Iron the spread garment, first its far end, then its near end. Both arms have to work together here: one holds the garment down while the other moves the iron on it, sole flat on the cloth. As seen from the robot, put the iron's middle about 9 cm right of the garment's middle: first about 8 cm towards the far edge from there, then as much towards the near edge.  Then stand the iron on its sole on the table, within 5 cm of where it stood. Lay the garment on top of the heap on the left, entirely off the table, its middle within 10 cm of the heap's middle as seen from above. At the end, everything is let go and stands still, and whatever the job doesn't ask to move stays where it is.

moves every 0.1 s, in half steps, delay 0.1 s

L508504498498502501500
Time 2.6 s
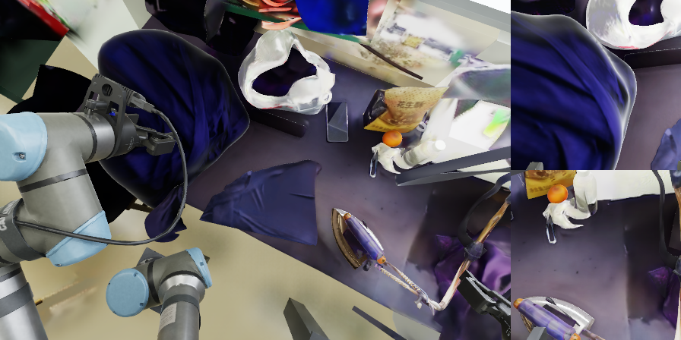C577 R608647228521586546590501455088 L443648307522587544589500455087

L528516493493504500500
L559532482487508501500
L584548470479512503500
L606560455476516507500
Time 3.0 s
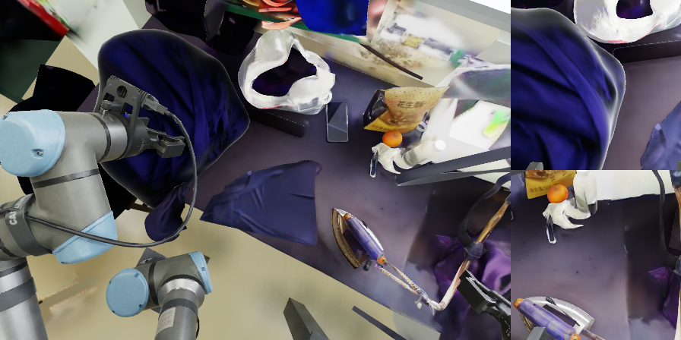C577 R608647228521586546590501455088 L449651305523589538588498452087

L616566444474518511500
L620566432476520514500
L614566425478520518500
L603558422483518519500
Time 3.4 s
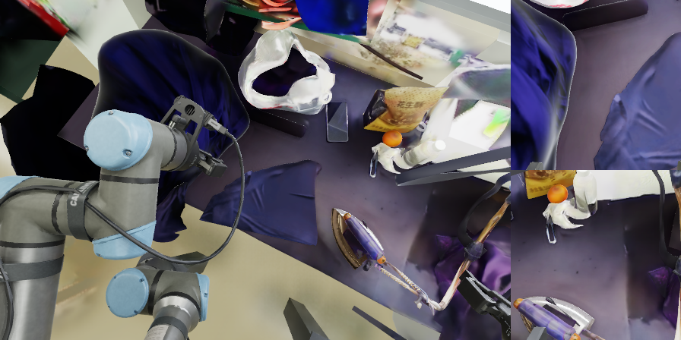C577 R608647228521586546590501455088 L470663294520596521582496443087

L584552426487516517500
L563542438492512514500
L539528459494508510500
L518512483499504505500
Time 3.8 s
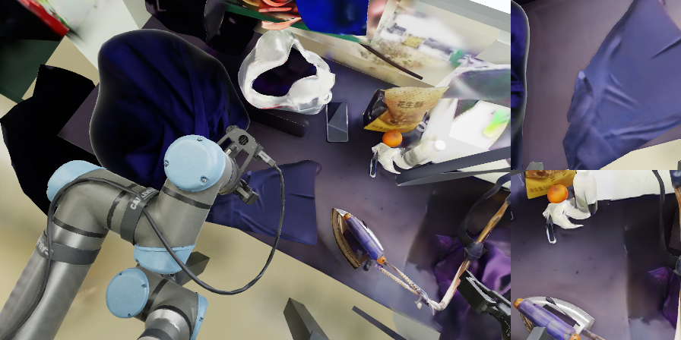C577 R608647228521586546590501455088 L485672281511599512576499435087

L503502498
hold
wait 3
L502510508
L506544531499504503500
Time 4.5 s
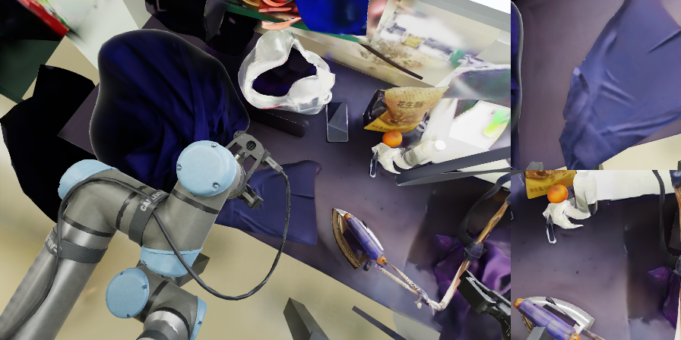C577 R608648228521586546590501455088 L486673280510599512575500434087

L512594560496508505500
L512644581493512508500
L508680586493514508500
L501706578492516509500
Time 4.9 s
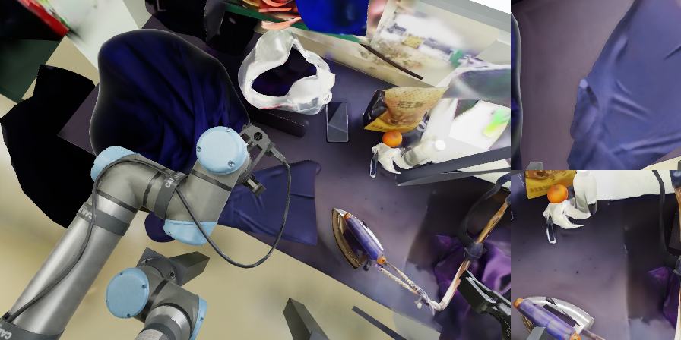C577 R608648228521586546590501455088 L488691291508599509572501430087

L490718562492516509500
L478718538490516510500
L471700517491516508500
L469672499492514507500
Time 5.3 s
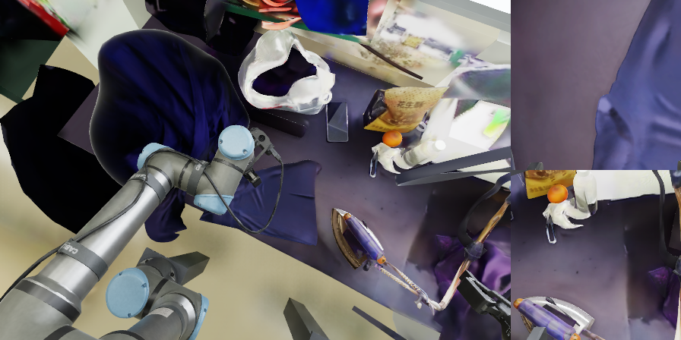C577 R608648228521586546590501455088 L486729302502600504564501423087

L473630490493510504500
L481582488495506503500
L490536494
L497512495
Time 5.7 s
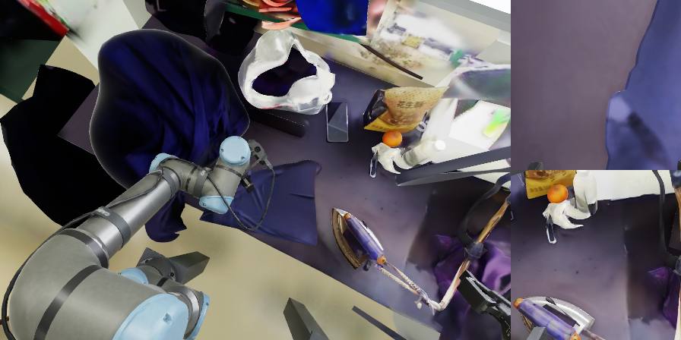C577 R608648228521586546590501455088 L482751301500600500559500419087

L498504497
L500504496
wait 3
R498506504497496499500
R489520513491486496500
R478542526481470495500
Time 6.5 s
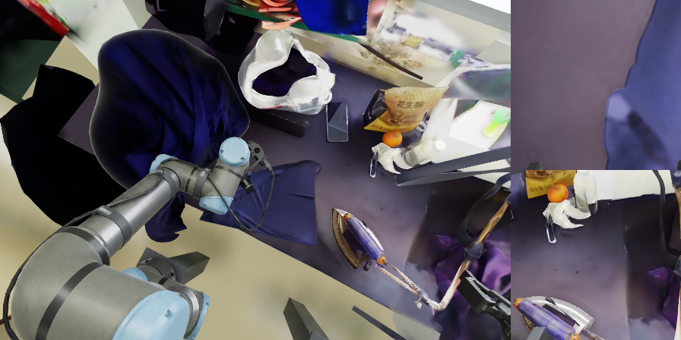C577 R608648228521587545590501457088 L482752301500600500559500419087

R465562539471454494500
R456580544464442493500
R446586546461434493500
R441592541459428494500
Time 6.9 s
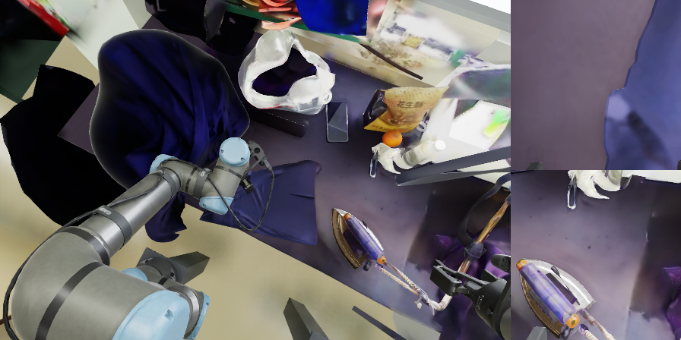C577 R601660235513593533599491486088 L482752301500600500559500419087

R438594536460426498500
R441590530462428502500
R444582523467434503500
R451568515471442503500
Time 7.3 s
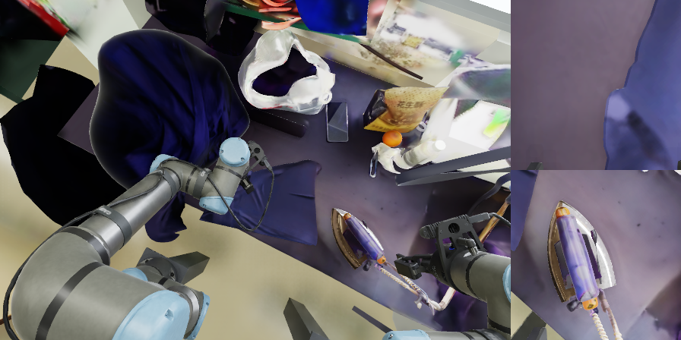C577 R590677241504599512594492533088 L482752301500600500559500419087

R461552509479456503500
R476534502486472504500
R490514503494488501500
R497502502
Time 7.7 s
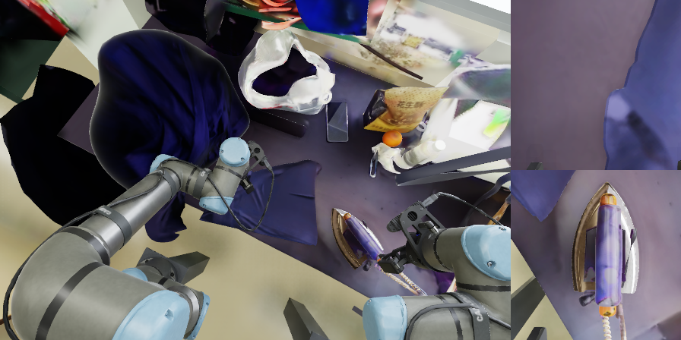C577 R584686242500600500582500557088 L482752301500600500559500419087

hold
hold
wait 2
R500514504
R501550513
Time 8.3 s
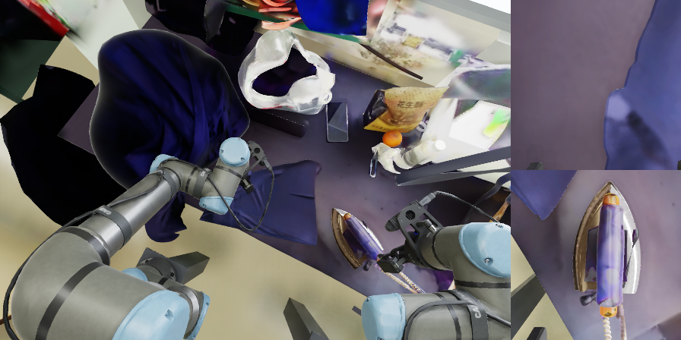C577 R584686243500600500582500557088 L482752301500600500559500419087

R501600525500502500500
R501642525500504500500
R501664518
R504668502500504500500
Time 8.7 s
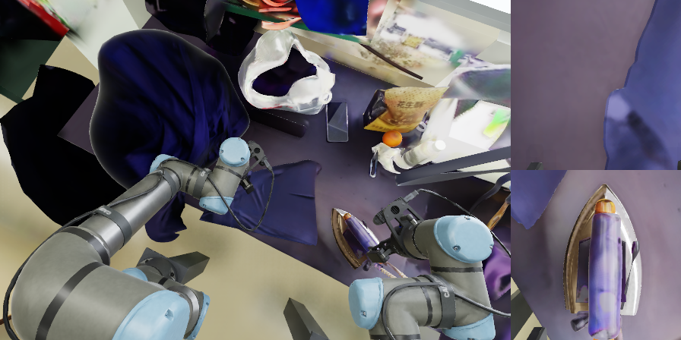C577 R584705247500600500583500556088 L482752301500600500559500419087

R503652489
R502624480500504500500
R502578483
R501536490
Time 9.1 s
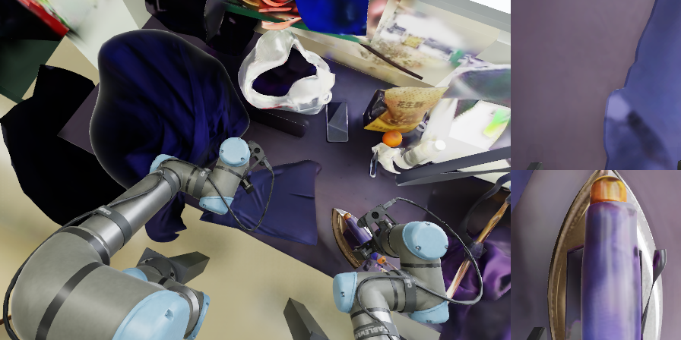C577 R584730245500600500584500555088 L482752301500600500559500419087

R501508497
hold
hold
hold
R499502498498500501460 L500500500500500500460
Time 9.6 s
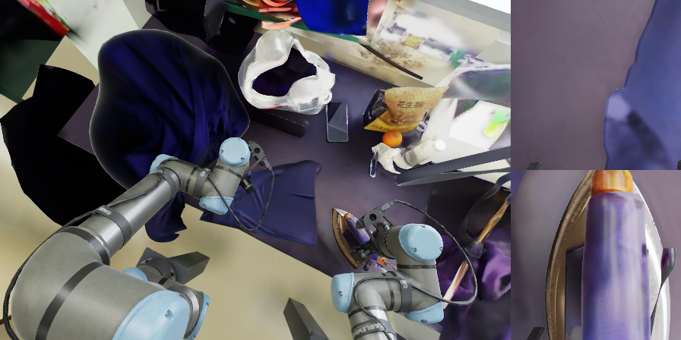C577 R584733245500600500584500554088 L482752301500600500559500419087

R499502498498500501460 L500500500500500500460
R500500500500500500460 L500500500500500500460
R501498502500500500460 L500500500500500500460
R501498502500500500460 L500500500500500500460
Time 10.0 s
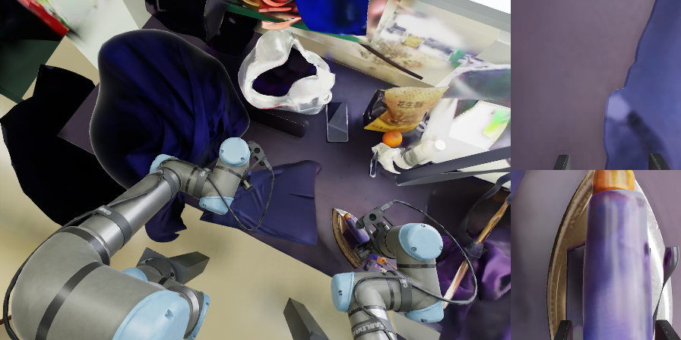C577 R584733245500600500584500554052 L482752301500600500559500419050

R499502498500500500460 L500500500500500500460
R500500500500500500462 L498500501500500500470
R500500500500500500462 L498498501501500502485
R500500500500500500462 L498498501501500502491
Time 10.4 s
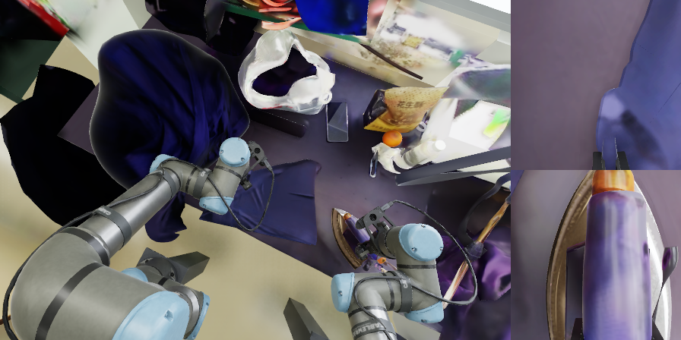C577 R584733245500600500584500554039 L482751300500600500559500419009

L499496503500500500491
L499498503500500500491
hold
hold
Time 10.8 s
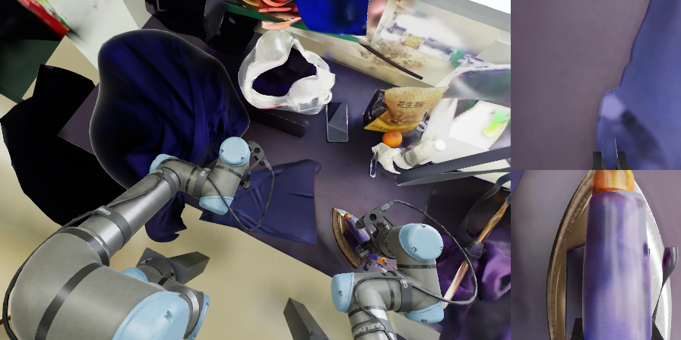C577 R584733245500600500584500554039 L482751300500600500559500419009

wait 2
L500500500
L500502500
L500504500
L500506500
L499508498
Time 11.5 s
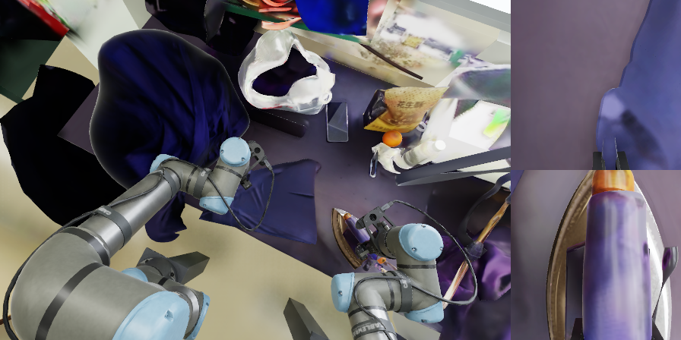C577 R584733245500600500584500554039 L482751301500600500559500419009

L501506497
L500504496
L500504496
L498504497
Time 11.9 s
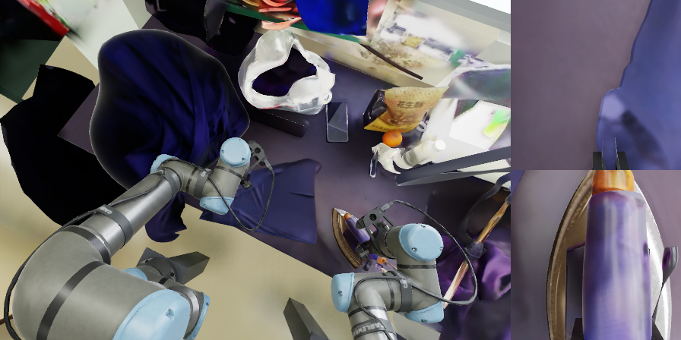C577 R584733245500600500584500554039 L482752301500600500559501419009

L498504497
L498504497
L498502497
L499502498
L499502498
L499502498
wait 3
R500488500
R500476500
R500466500
R500462504
R500474504
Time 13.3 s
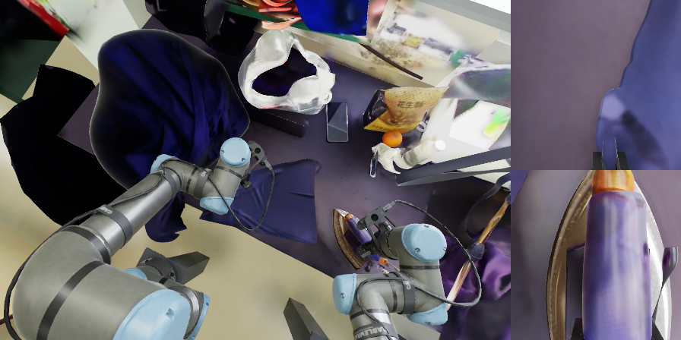C577 R584730244500600499584500554039 L482752301500600500559501419009

R500486504
R500496504
R499496503
R499496503
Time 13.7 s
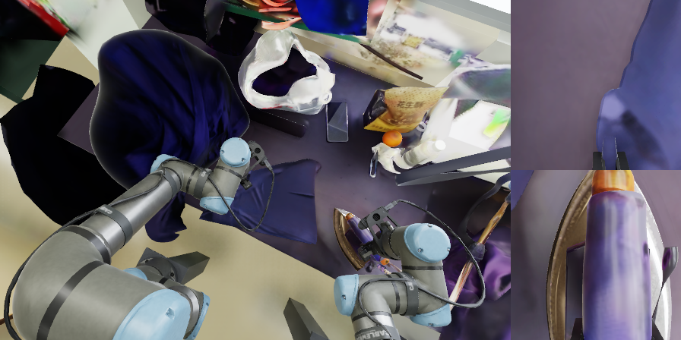C577 R584728244500600500584500554039 L482752301500600500559501419009

R499496503
R499498503
R501498502
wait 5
R497498506500502500490
R487496526500508500490
R474494550500516500490
R457494574500524500490
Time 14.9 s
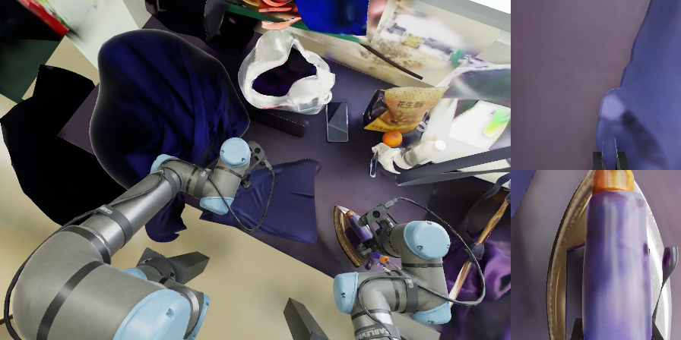C577 R583727247500600500586500552039 L482752301500600500559501419009

R442492591500532500490
R430494606500536500490
R419498615498540501490
R406504617498542501490
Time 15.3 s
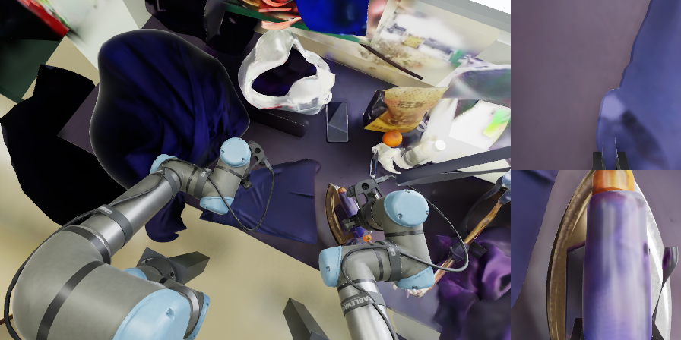C577 R573725265500600501594499534039 L482752301500600500559501419009

R398508615498544501490
R394512608500542500490
R397516597500540500490
R402518582500534500490
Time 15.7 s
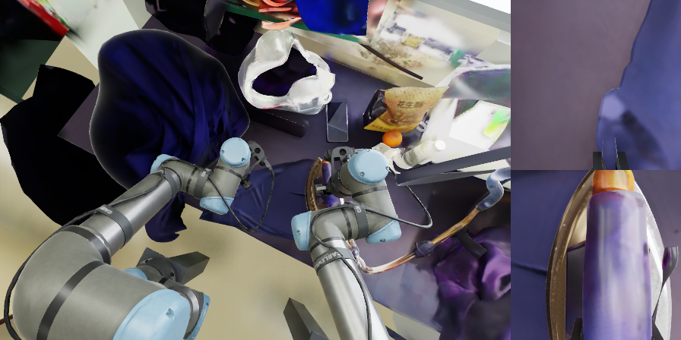C577 R554726286500600500600500507039 L482752301500600500559501419009

R414518566498530501490
R433516548498522501490
R456512528498514501490
R481506511
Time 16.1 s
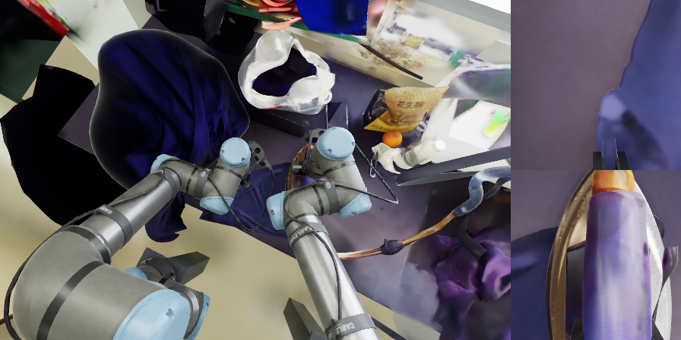C577 R540729298500600500599500489039 L482752301500600500559501419009

R494502501
hold
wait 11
R500510500
R500518500
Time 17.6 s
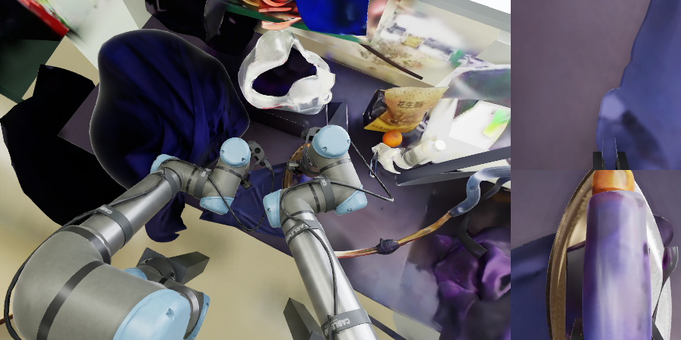C577 R538729298500600500599500488039 L482752301500600500559501419009

R501518502
R499512503
R499506503
R500506500
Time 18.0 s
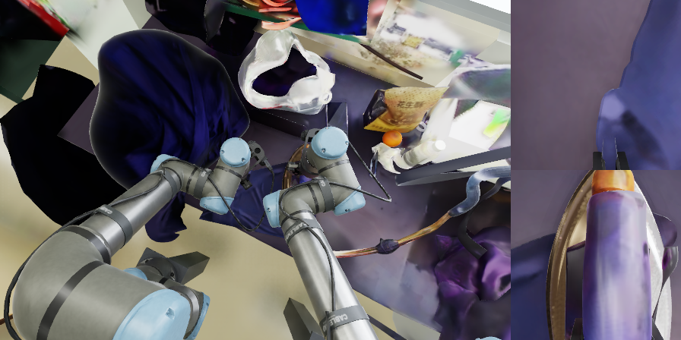C577 R538732298500600500599500488039 L482752301500600500559501419009

R500504500
R500504500
R500504500
R500504500
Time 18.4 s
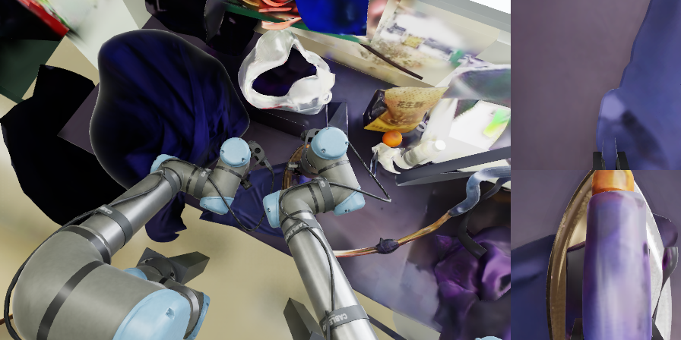C577 R538732298500600500599500488039 L482752301500600500559501419009

R500504496
R497502490
R491502480
R486502471
R484504468
R484504468
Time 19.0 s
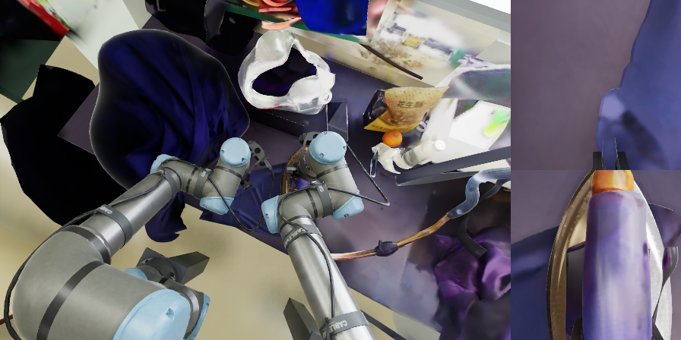C577 R537732296499600501599501488039 L482752301500600500559501419009

R483504466
R483504466
R484504468
R485504470
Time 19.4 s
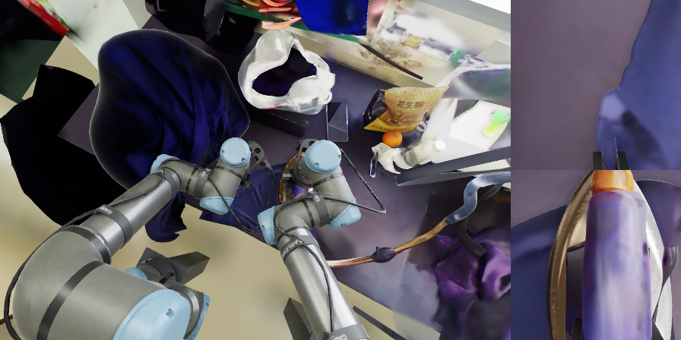C577 R533732291500600501599501488039 L482752301500600500559501419009

R485504467
R484504465
R484504465
R484504468
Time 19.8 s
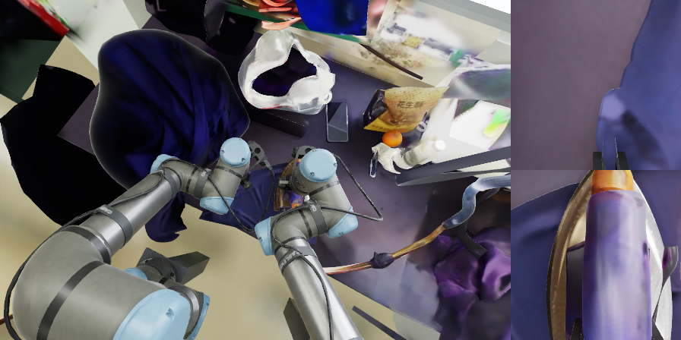C577 R531732286500600501599501488039 L482752301500600500559501419009

R484504468
R484504468
R484504468
R484504468
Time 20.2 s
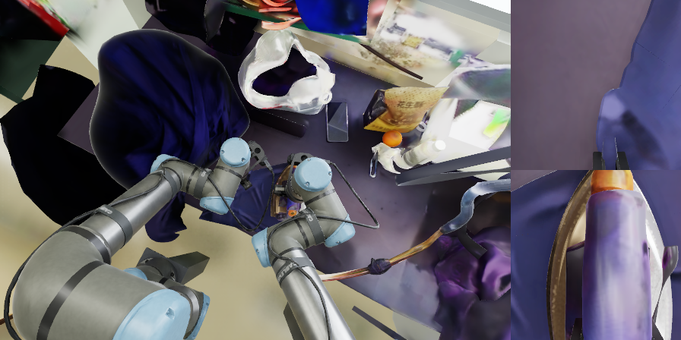C577 R528732281500600501599501488039 L482752301500600500559501419009

R485504467
R484504465
R484504465
R483504466
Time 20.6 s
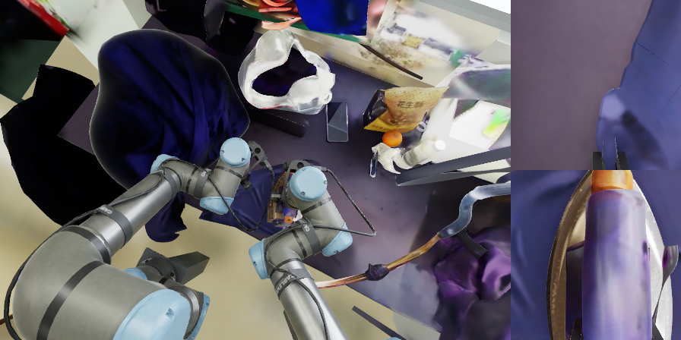C577 R525732275500600501599501488039 L482752301500600500559500419009

R485504470
R485502470
R500500500
R500500500
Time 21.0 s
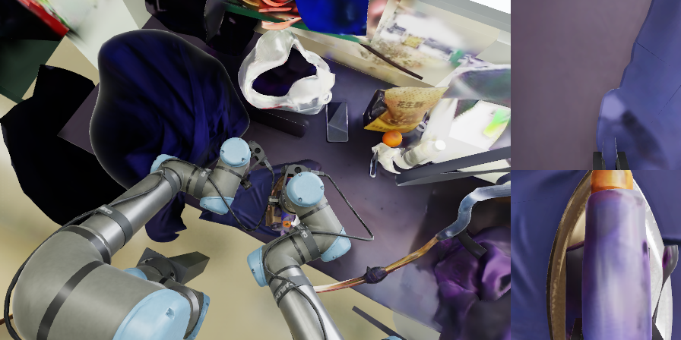C577 R523732272500600500599500488039 L482752301500600500559500419009

R514500520
hold
hold
hold
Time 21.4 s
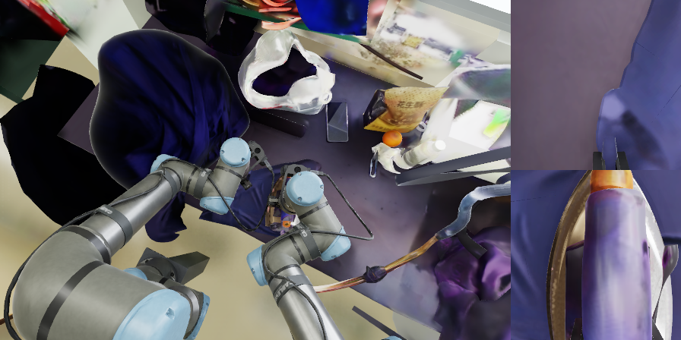C577 R523732273499600500599500488039 L482752301500600500559500419009

R501498497
R500496496502500499490
R494496485
R487498478
R481498472
R485498479
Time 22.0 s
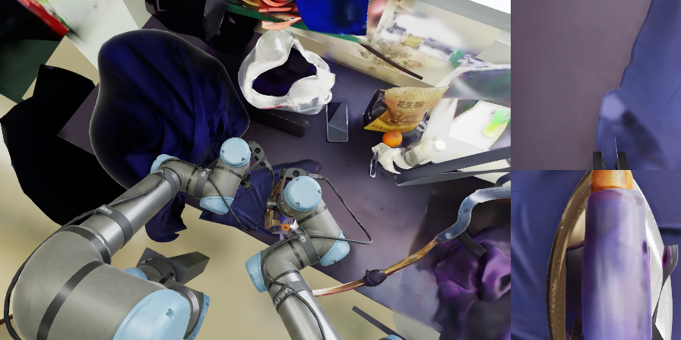C577 R522732270500600500599500488039 L482752301500600500559500419009

R485500479
R485500479
R485500474
R487500478
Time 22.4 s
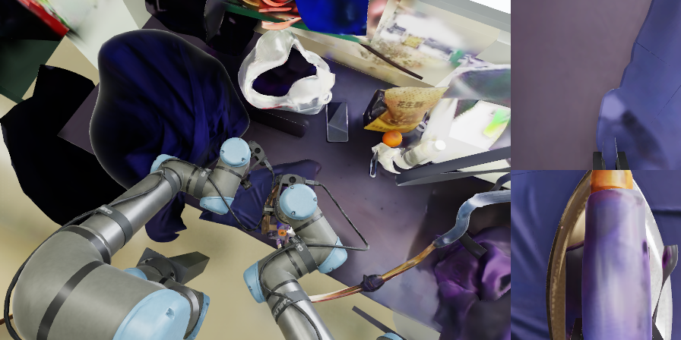C577 R520732266500600501599500488039 L482752301500600500559500419009

R488502479
R488502479
R488502479
R491502484
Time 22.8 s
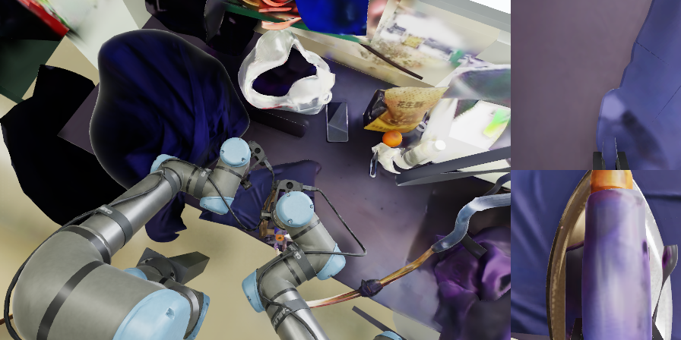C577 R518732262500600501599500488039 L482752301500600500559500419009

R494502490
R496502493
R497502495
R498502497
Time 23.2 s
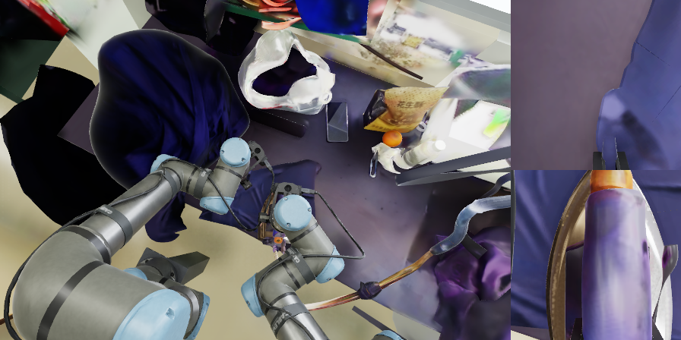C577 R517733261500600501599500488039 L482752301500600500559500419009

R498496497
R498492497
R499480498
R498470501
R498460504
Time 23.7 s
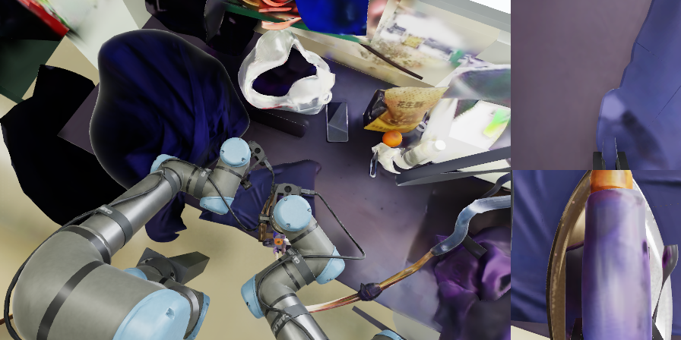C577 R517731260501600500599499488039 L482752301500600500559500419009

R498462504
R496474505
R496486505
R498494504
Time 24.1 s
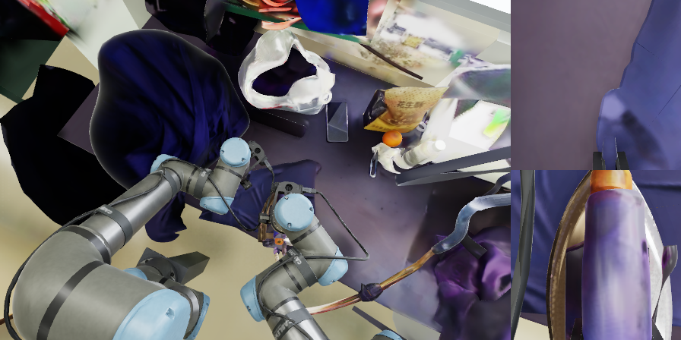C577 R517726260500600500599500488039 L482752301500600500559500419009

R498494504
R498494504
R498496504
hold
hold
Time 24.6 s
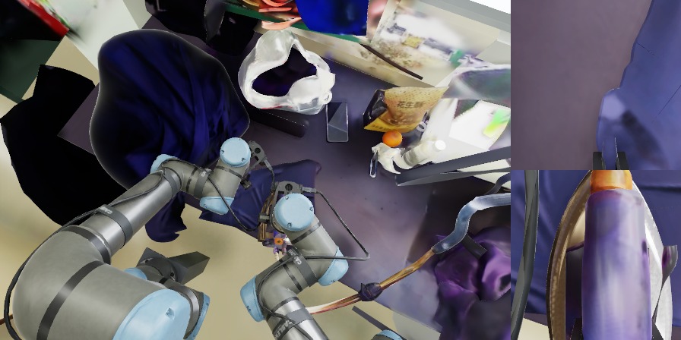C577 R517726260500600501599500488039 L482752301500600500559500419009

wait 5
R504500500
R519502501500496500490
R540502502500490500490
R564504502499484498490
R579504500499478498490
R595506496499474498490
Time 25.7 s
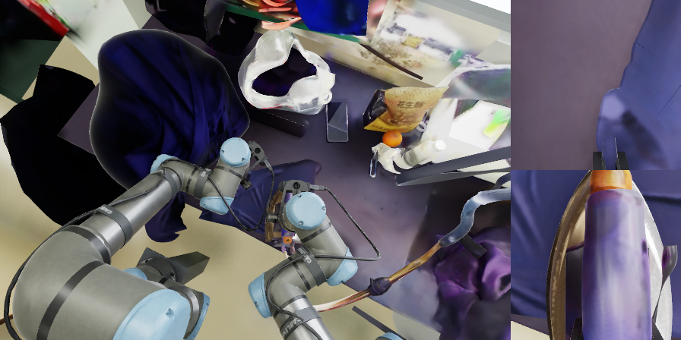C577 R524726261500600501600500495039 L482752301500600500559500419009

R606508491500472500490
R615508486502470499490
R617508483502468499490
R620508476499466498490
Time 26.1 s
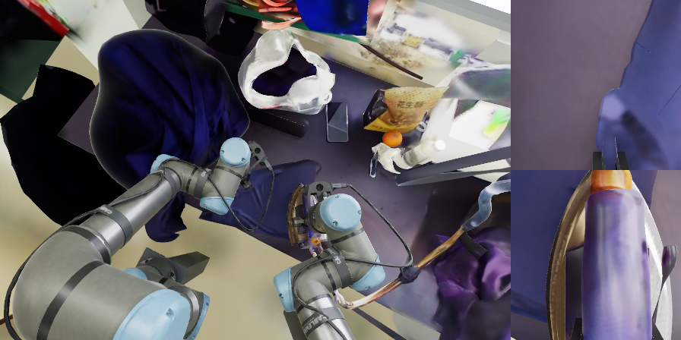C577 R543727260500600501599500513039 L482752301500600500559500419009

R619510470497466499490
R615510463497466499490
R608510458499468498490
R598508457499470498490
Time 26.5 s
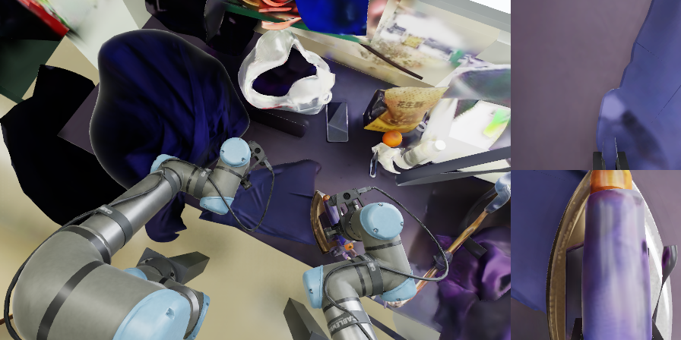C577 R564728255500600501594500534039 L482752301500600500559500419009

R586508457500472500490
R574508459498474501490
R559508463498480501490
R542506473497484499490
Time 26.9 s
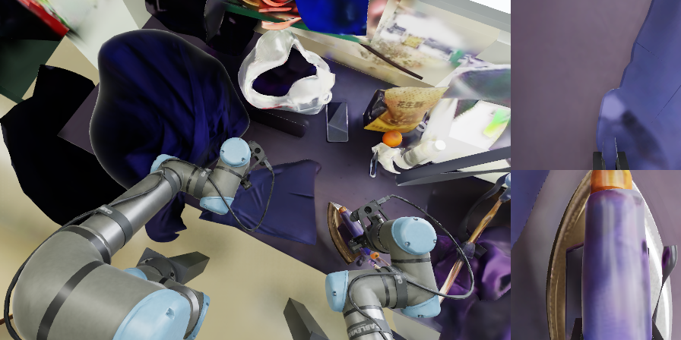C577 R580729248500600501587500550039 L482752301500600500559500419009

R526504480499492498490
R512502488
R503502494
R501502497
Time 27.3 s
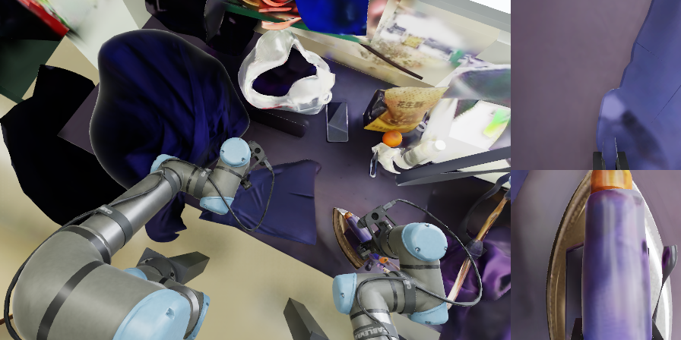C577 R584729245500600500584500554039 L482752301500600500559500419009

R501504497
R501504497
R501504497
R501502497
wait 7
R500508500
R500516500
R500518500
R500512500
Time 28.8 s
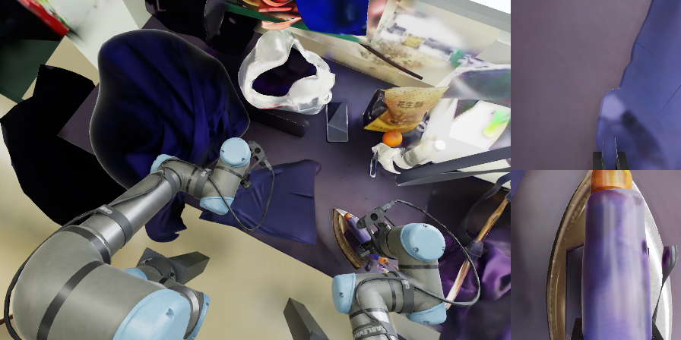C577 R584731245500600500584500554039 L482752301500600500559500419009

R500508500
R501506502
hold
hold
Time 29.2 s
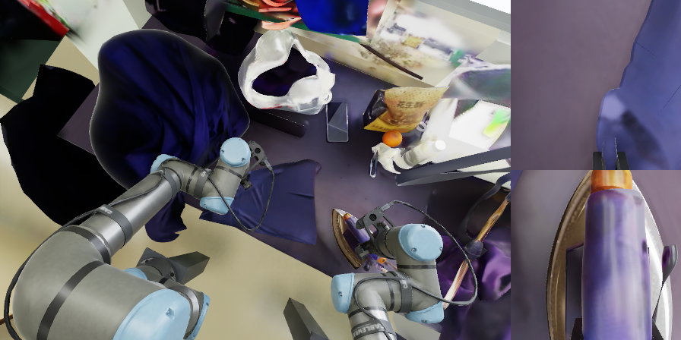C577 R584733245500600500584500554039 L482752301500600500559500419009

R500500500501500502530
R500500500501500502530
R498500501500500500530
R500500500500500500522
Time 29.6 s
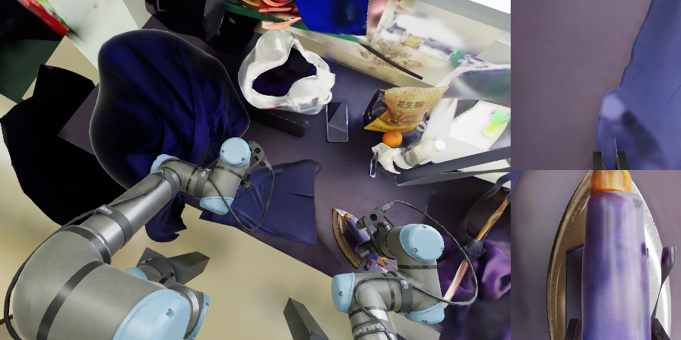C577 R584733245500600500584500554052 L482752301500600500559500419009

R500500500500500500511
hold
hold
hold
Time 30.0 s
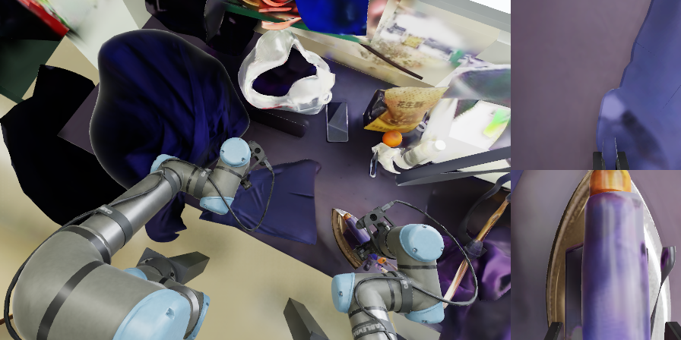C577 R584733245500600500584500554068 L482752301500600500559500419009

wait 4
R500488500498500501512 L499492494
R500478500498500501512 L497480490
R500466500500500500512 L497470488
R500466500 L498468489
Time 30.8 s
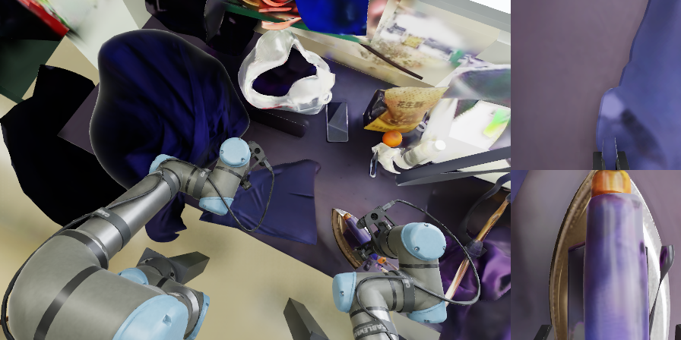C577 R584731245500600499584501554080 L482750300499600500559500419009

R501466502 L498468489
R501466502 L498466492
R501466502 L497466490
R501470502 L498472492
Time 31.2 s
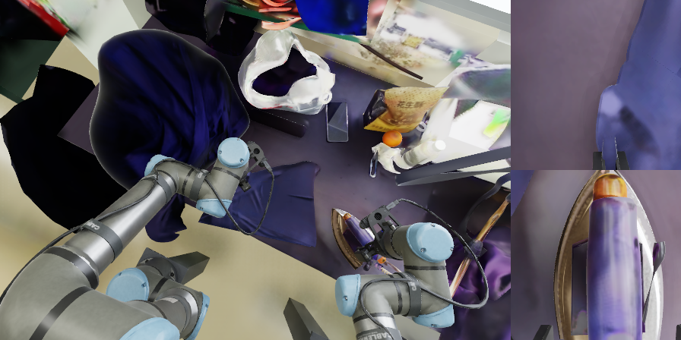C577 R584725245500600500584500554081 L481744298499600500559500419009

R501472502500500500508 L497474488
R501470502500500500508 L495476484
R501468502500500500507 L493474481
R501468502 L491476480
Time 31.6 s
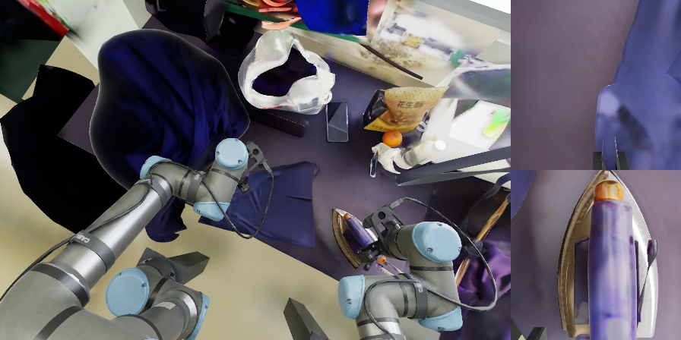C577 R584719245500600500584500554088 L481739296499600500559500419009

R502468499 L491476480
R500468500 L491474480
R500468500 L491476477
R501468502 L491476480
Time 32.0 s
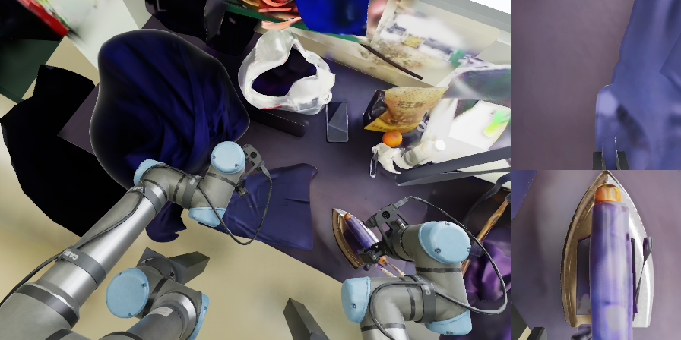C577 R584714244500600499584501554088 L479735292499600500559500419009

R501476502 L494484485
R501488502 L496492493
hold
hold
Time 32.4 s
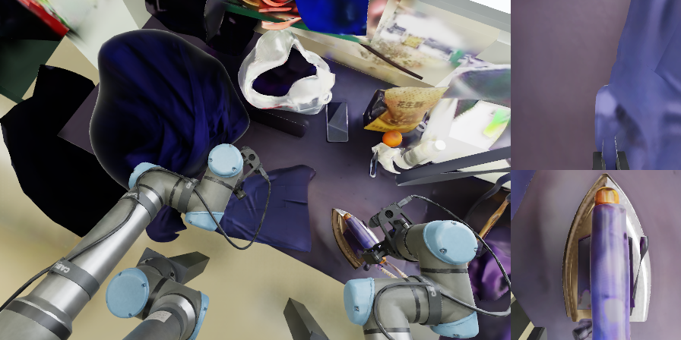C577 R584711245500600499584501554088 L478732290499600500559500419009

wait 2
L499492503
L501474513
L504446528500498500491
L505416541500496500491
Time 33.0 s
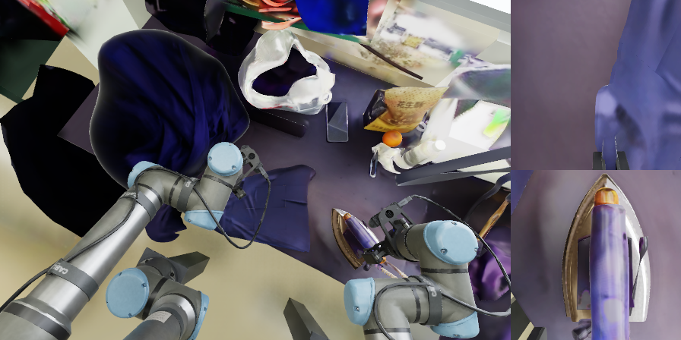C577 R584710245500600500584500554088 L478730291499600500559500419009

L501388546502494499491
L497362546502494499491
L493340539502494499491
L489322529500494500491
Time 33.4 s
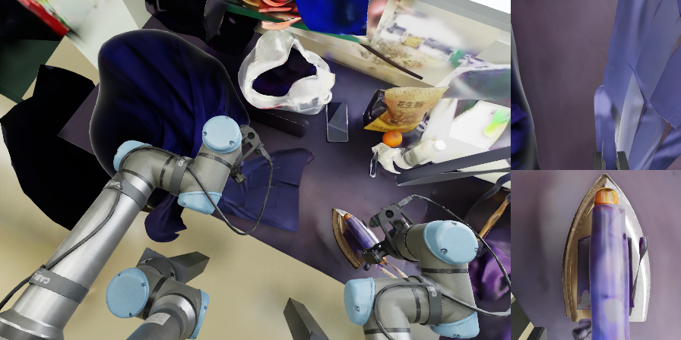C577 R584710245500600500584500554088 L478709298500600500562500421009

L483310515500494500491
L476304495500492500491
L471306478500492500491
L465312460502492499491
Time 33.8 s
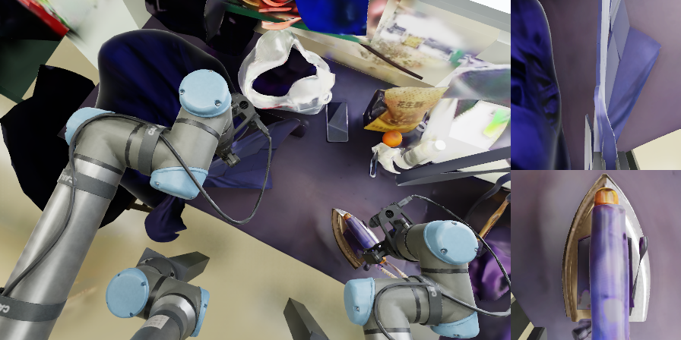C577 R584710245500600500584500554088 L475674300499600499565500424009

L465324448
L466342437502494499491
L469366435
L472392440500494500491
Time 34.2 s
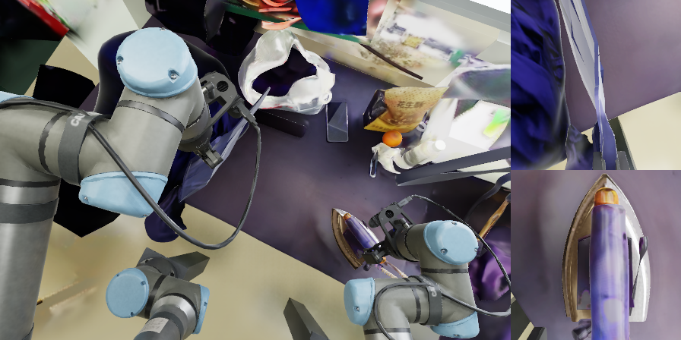C577 R584710245500600500584500554088 L468643290500600500568500426009

L479422452
L486452469
L494480485
L499494498
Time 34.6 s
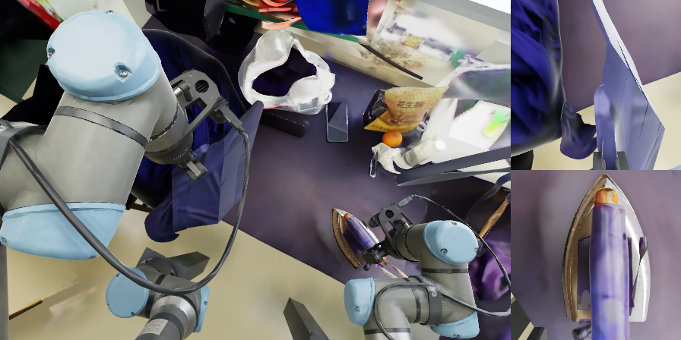C577 R584710245500600500584500554088 L465630282500600500569500428009

hold
hold
hold
hold
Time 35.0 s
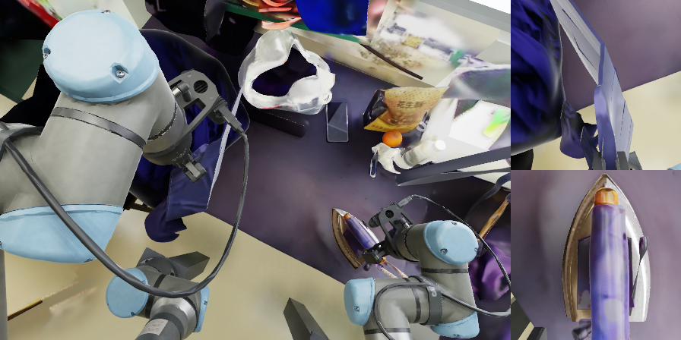C577 R584710245500600500584500554088 L464630282500600500569500428009

hold
L495508526
L478534598500498500491
L443574693500496500491
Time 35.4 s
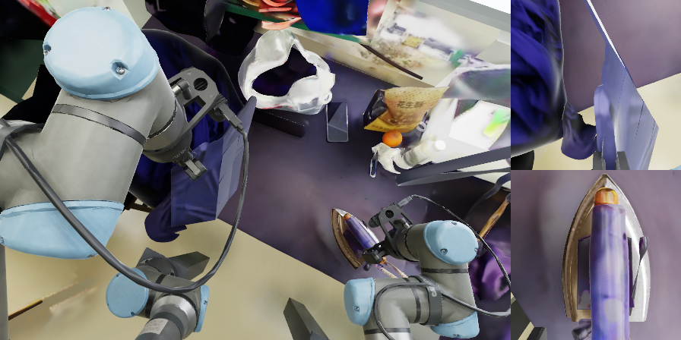C577 R584710245500600500584500554088 L464630285500600500569500428009

L390622768500494500491
L411592686
L371618691498494501491
L319652705498494501491
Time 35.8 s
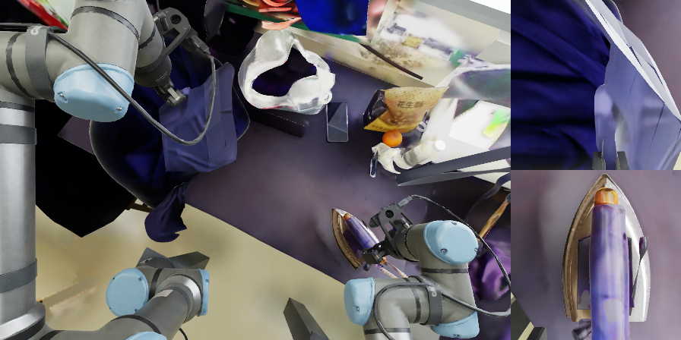C577 R584710245500600500584500554088 L448647323500600501571501430009

L335636674497494499491
L322638636499496498491
L307648614500496500491
L330630597
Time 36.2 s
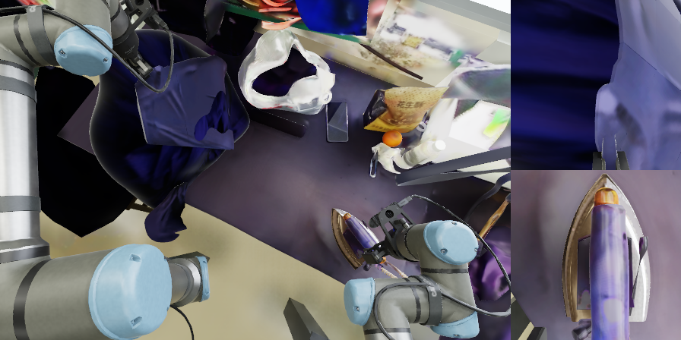C577 R584710245500600500584500554088 L417672354500600500574500432009

L369600553498496501491
L410568529
L425556523
L485516502
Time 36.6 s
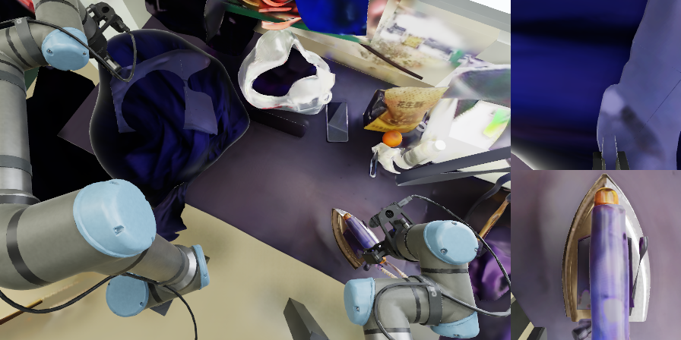C577 R584710245500600500584500554088 L392691366499600500575500434009

hold
hold
hold
hold
L500502500500500500526
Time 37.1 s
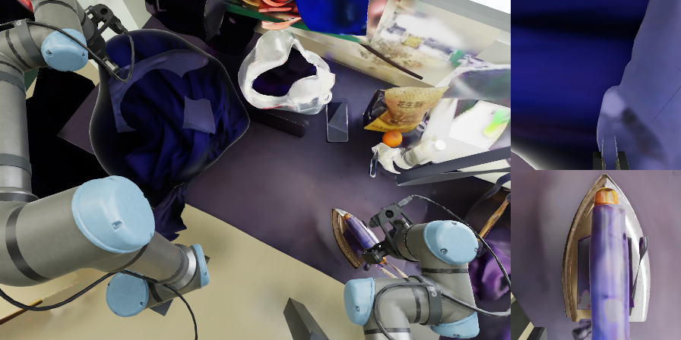C577 R584710245500600500584500554088 L391692366500600500575500434009

L500500500500500500526
L500500500500500500526
L500500500500500500515
hold
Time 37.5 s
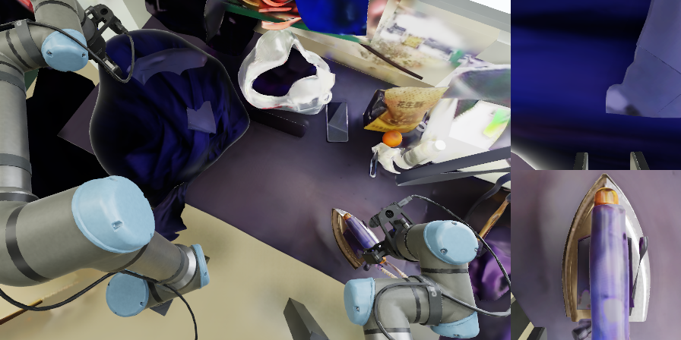C577 R584710245500600500584500554088 L391692366500600500575500434033

hold
hold
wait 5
L500488500500500500525
L500476500500500500525
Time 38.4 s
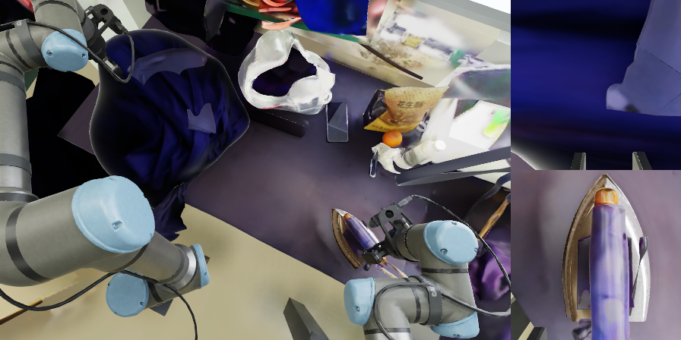C577 R584710245500600500584500554088 L391692366500600500575500434035

L500466500500500500524
L500464500500500500511
L500464500
L500464500
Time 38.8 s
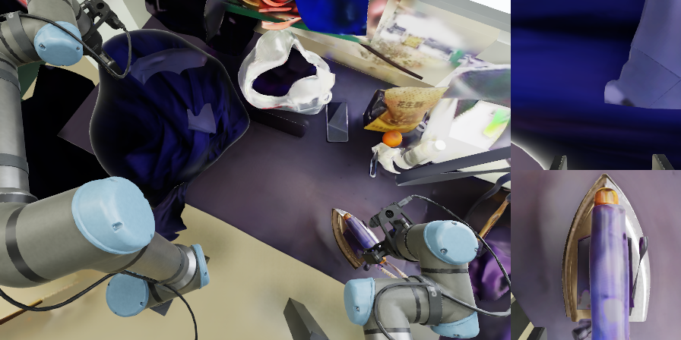C577 R584710245500600500584500554088 L391687366500600499575500434060

L500464500
L501468502
L501468502502500499528
L500466500502500499528
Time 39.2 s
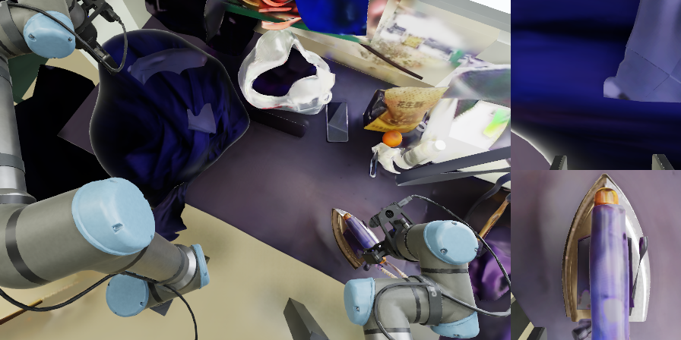C577 R584710245500600500584500554088 L391681366500600499575500434060

L500464500500500500526
L498464501500500500514
L498466501
L498468501
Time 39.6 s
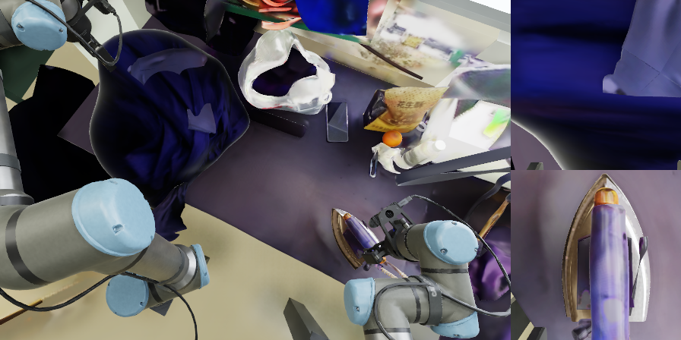C577 R584710245500600500584500554088 L391675366500600500575500434087

L498466501
L498472501
L500486500
L501496502
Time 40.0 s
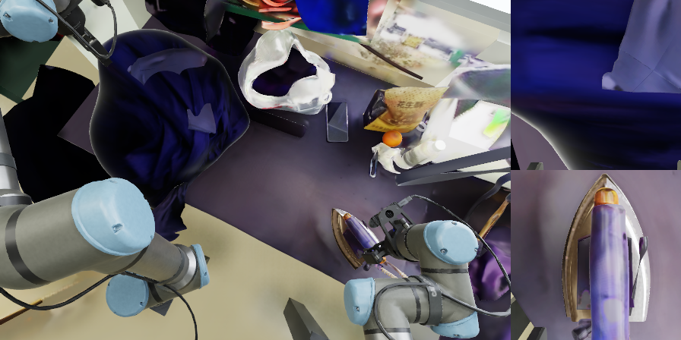C577 R584710245500600500584500554088 L391669366500600500575500434087

hold
hold
hold
hold
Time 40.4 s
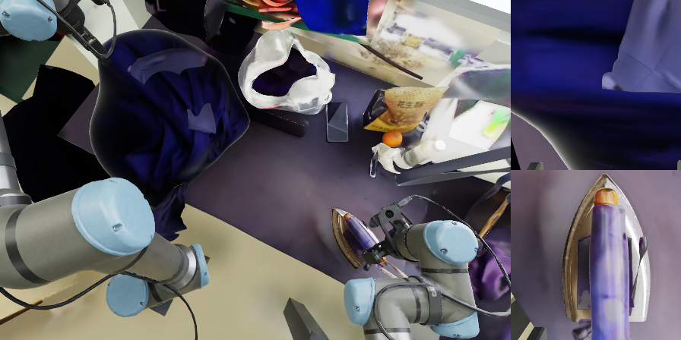C577 R584710245500600500584500554088 L391669366500600500575500434087

hold
hold
hold
hold
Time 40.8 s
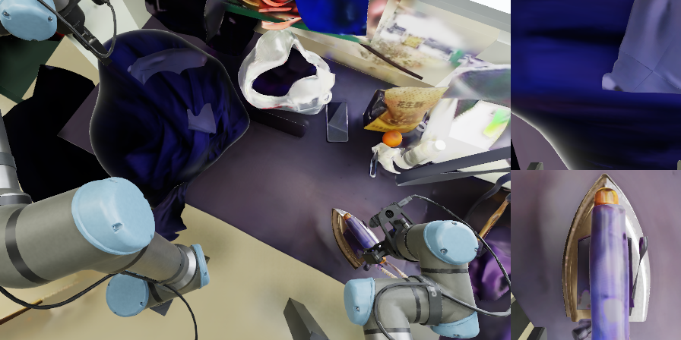C577 R584710245500600500584500554088 L391669366500600500575500434087

hold
hold
hold
hold
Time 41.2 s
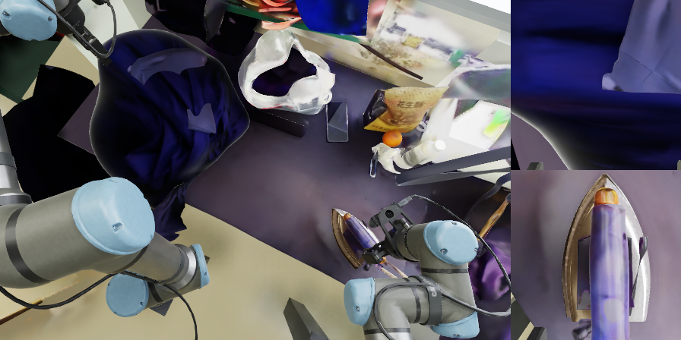C577 R584710245500600500584500554088 L391669366500600500575500434087

done
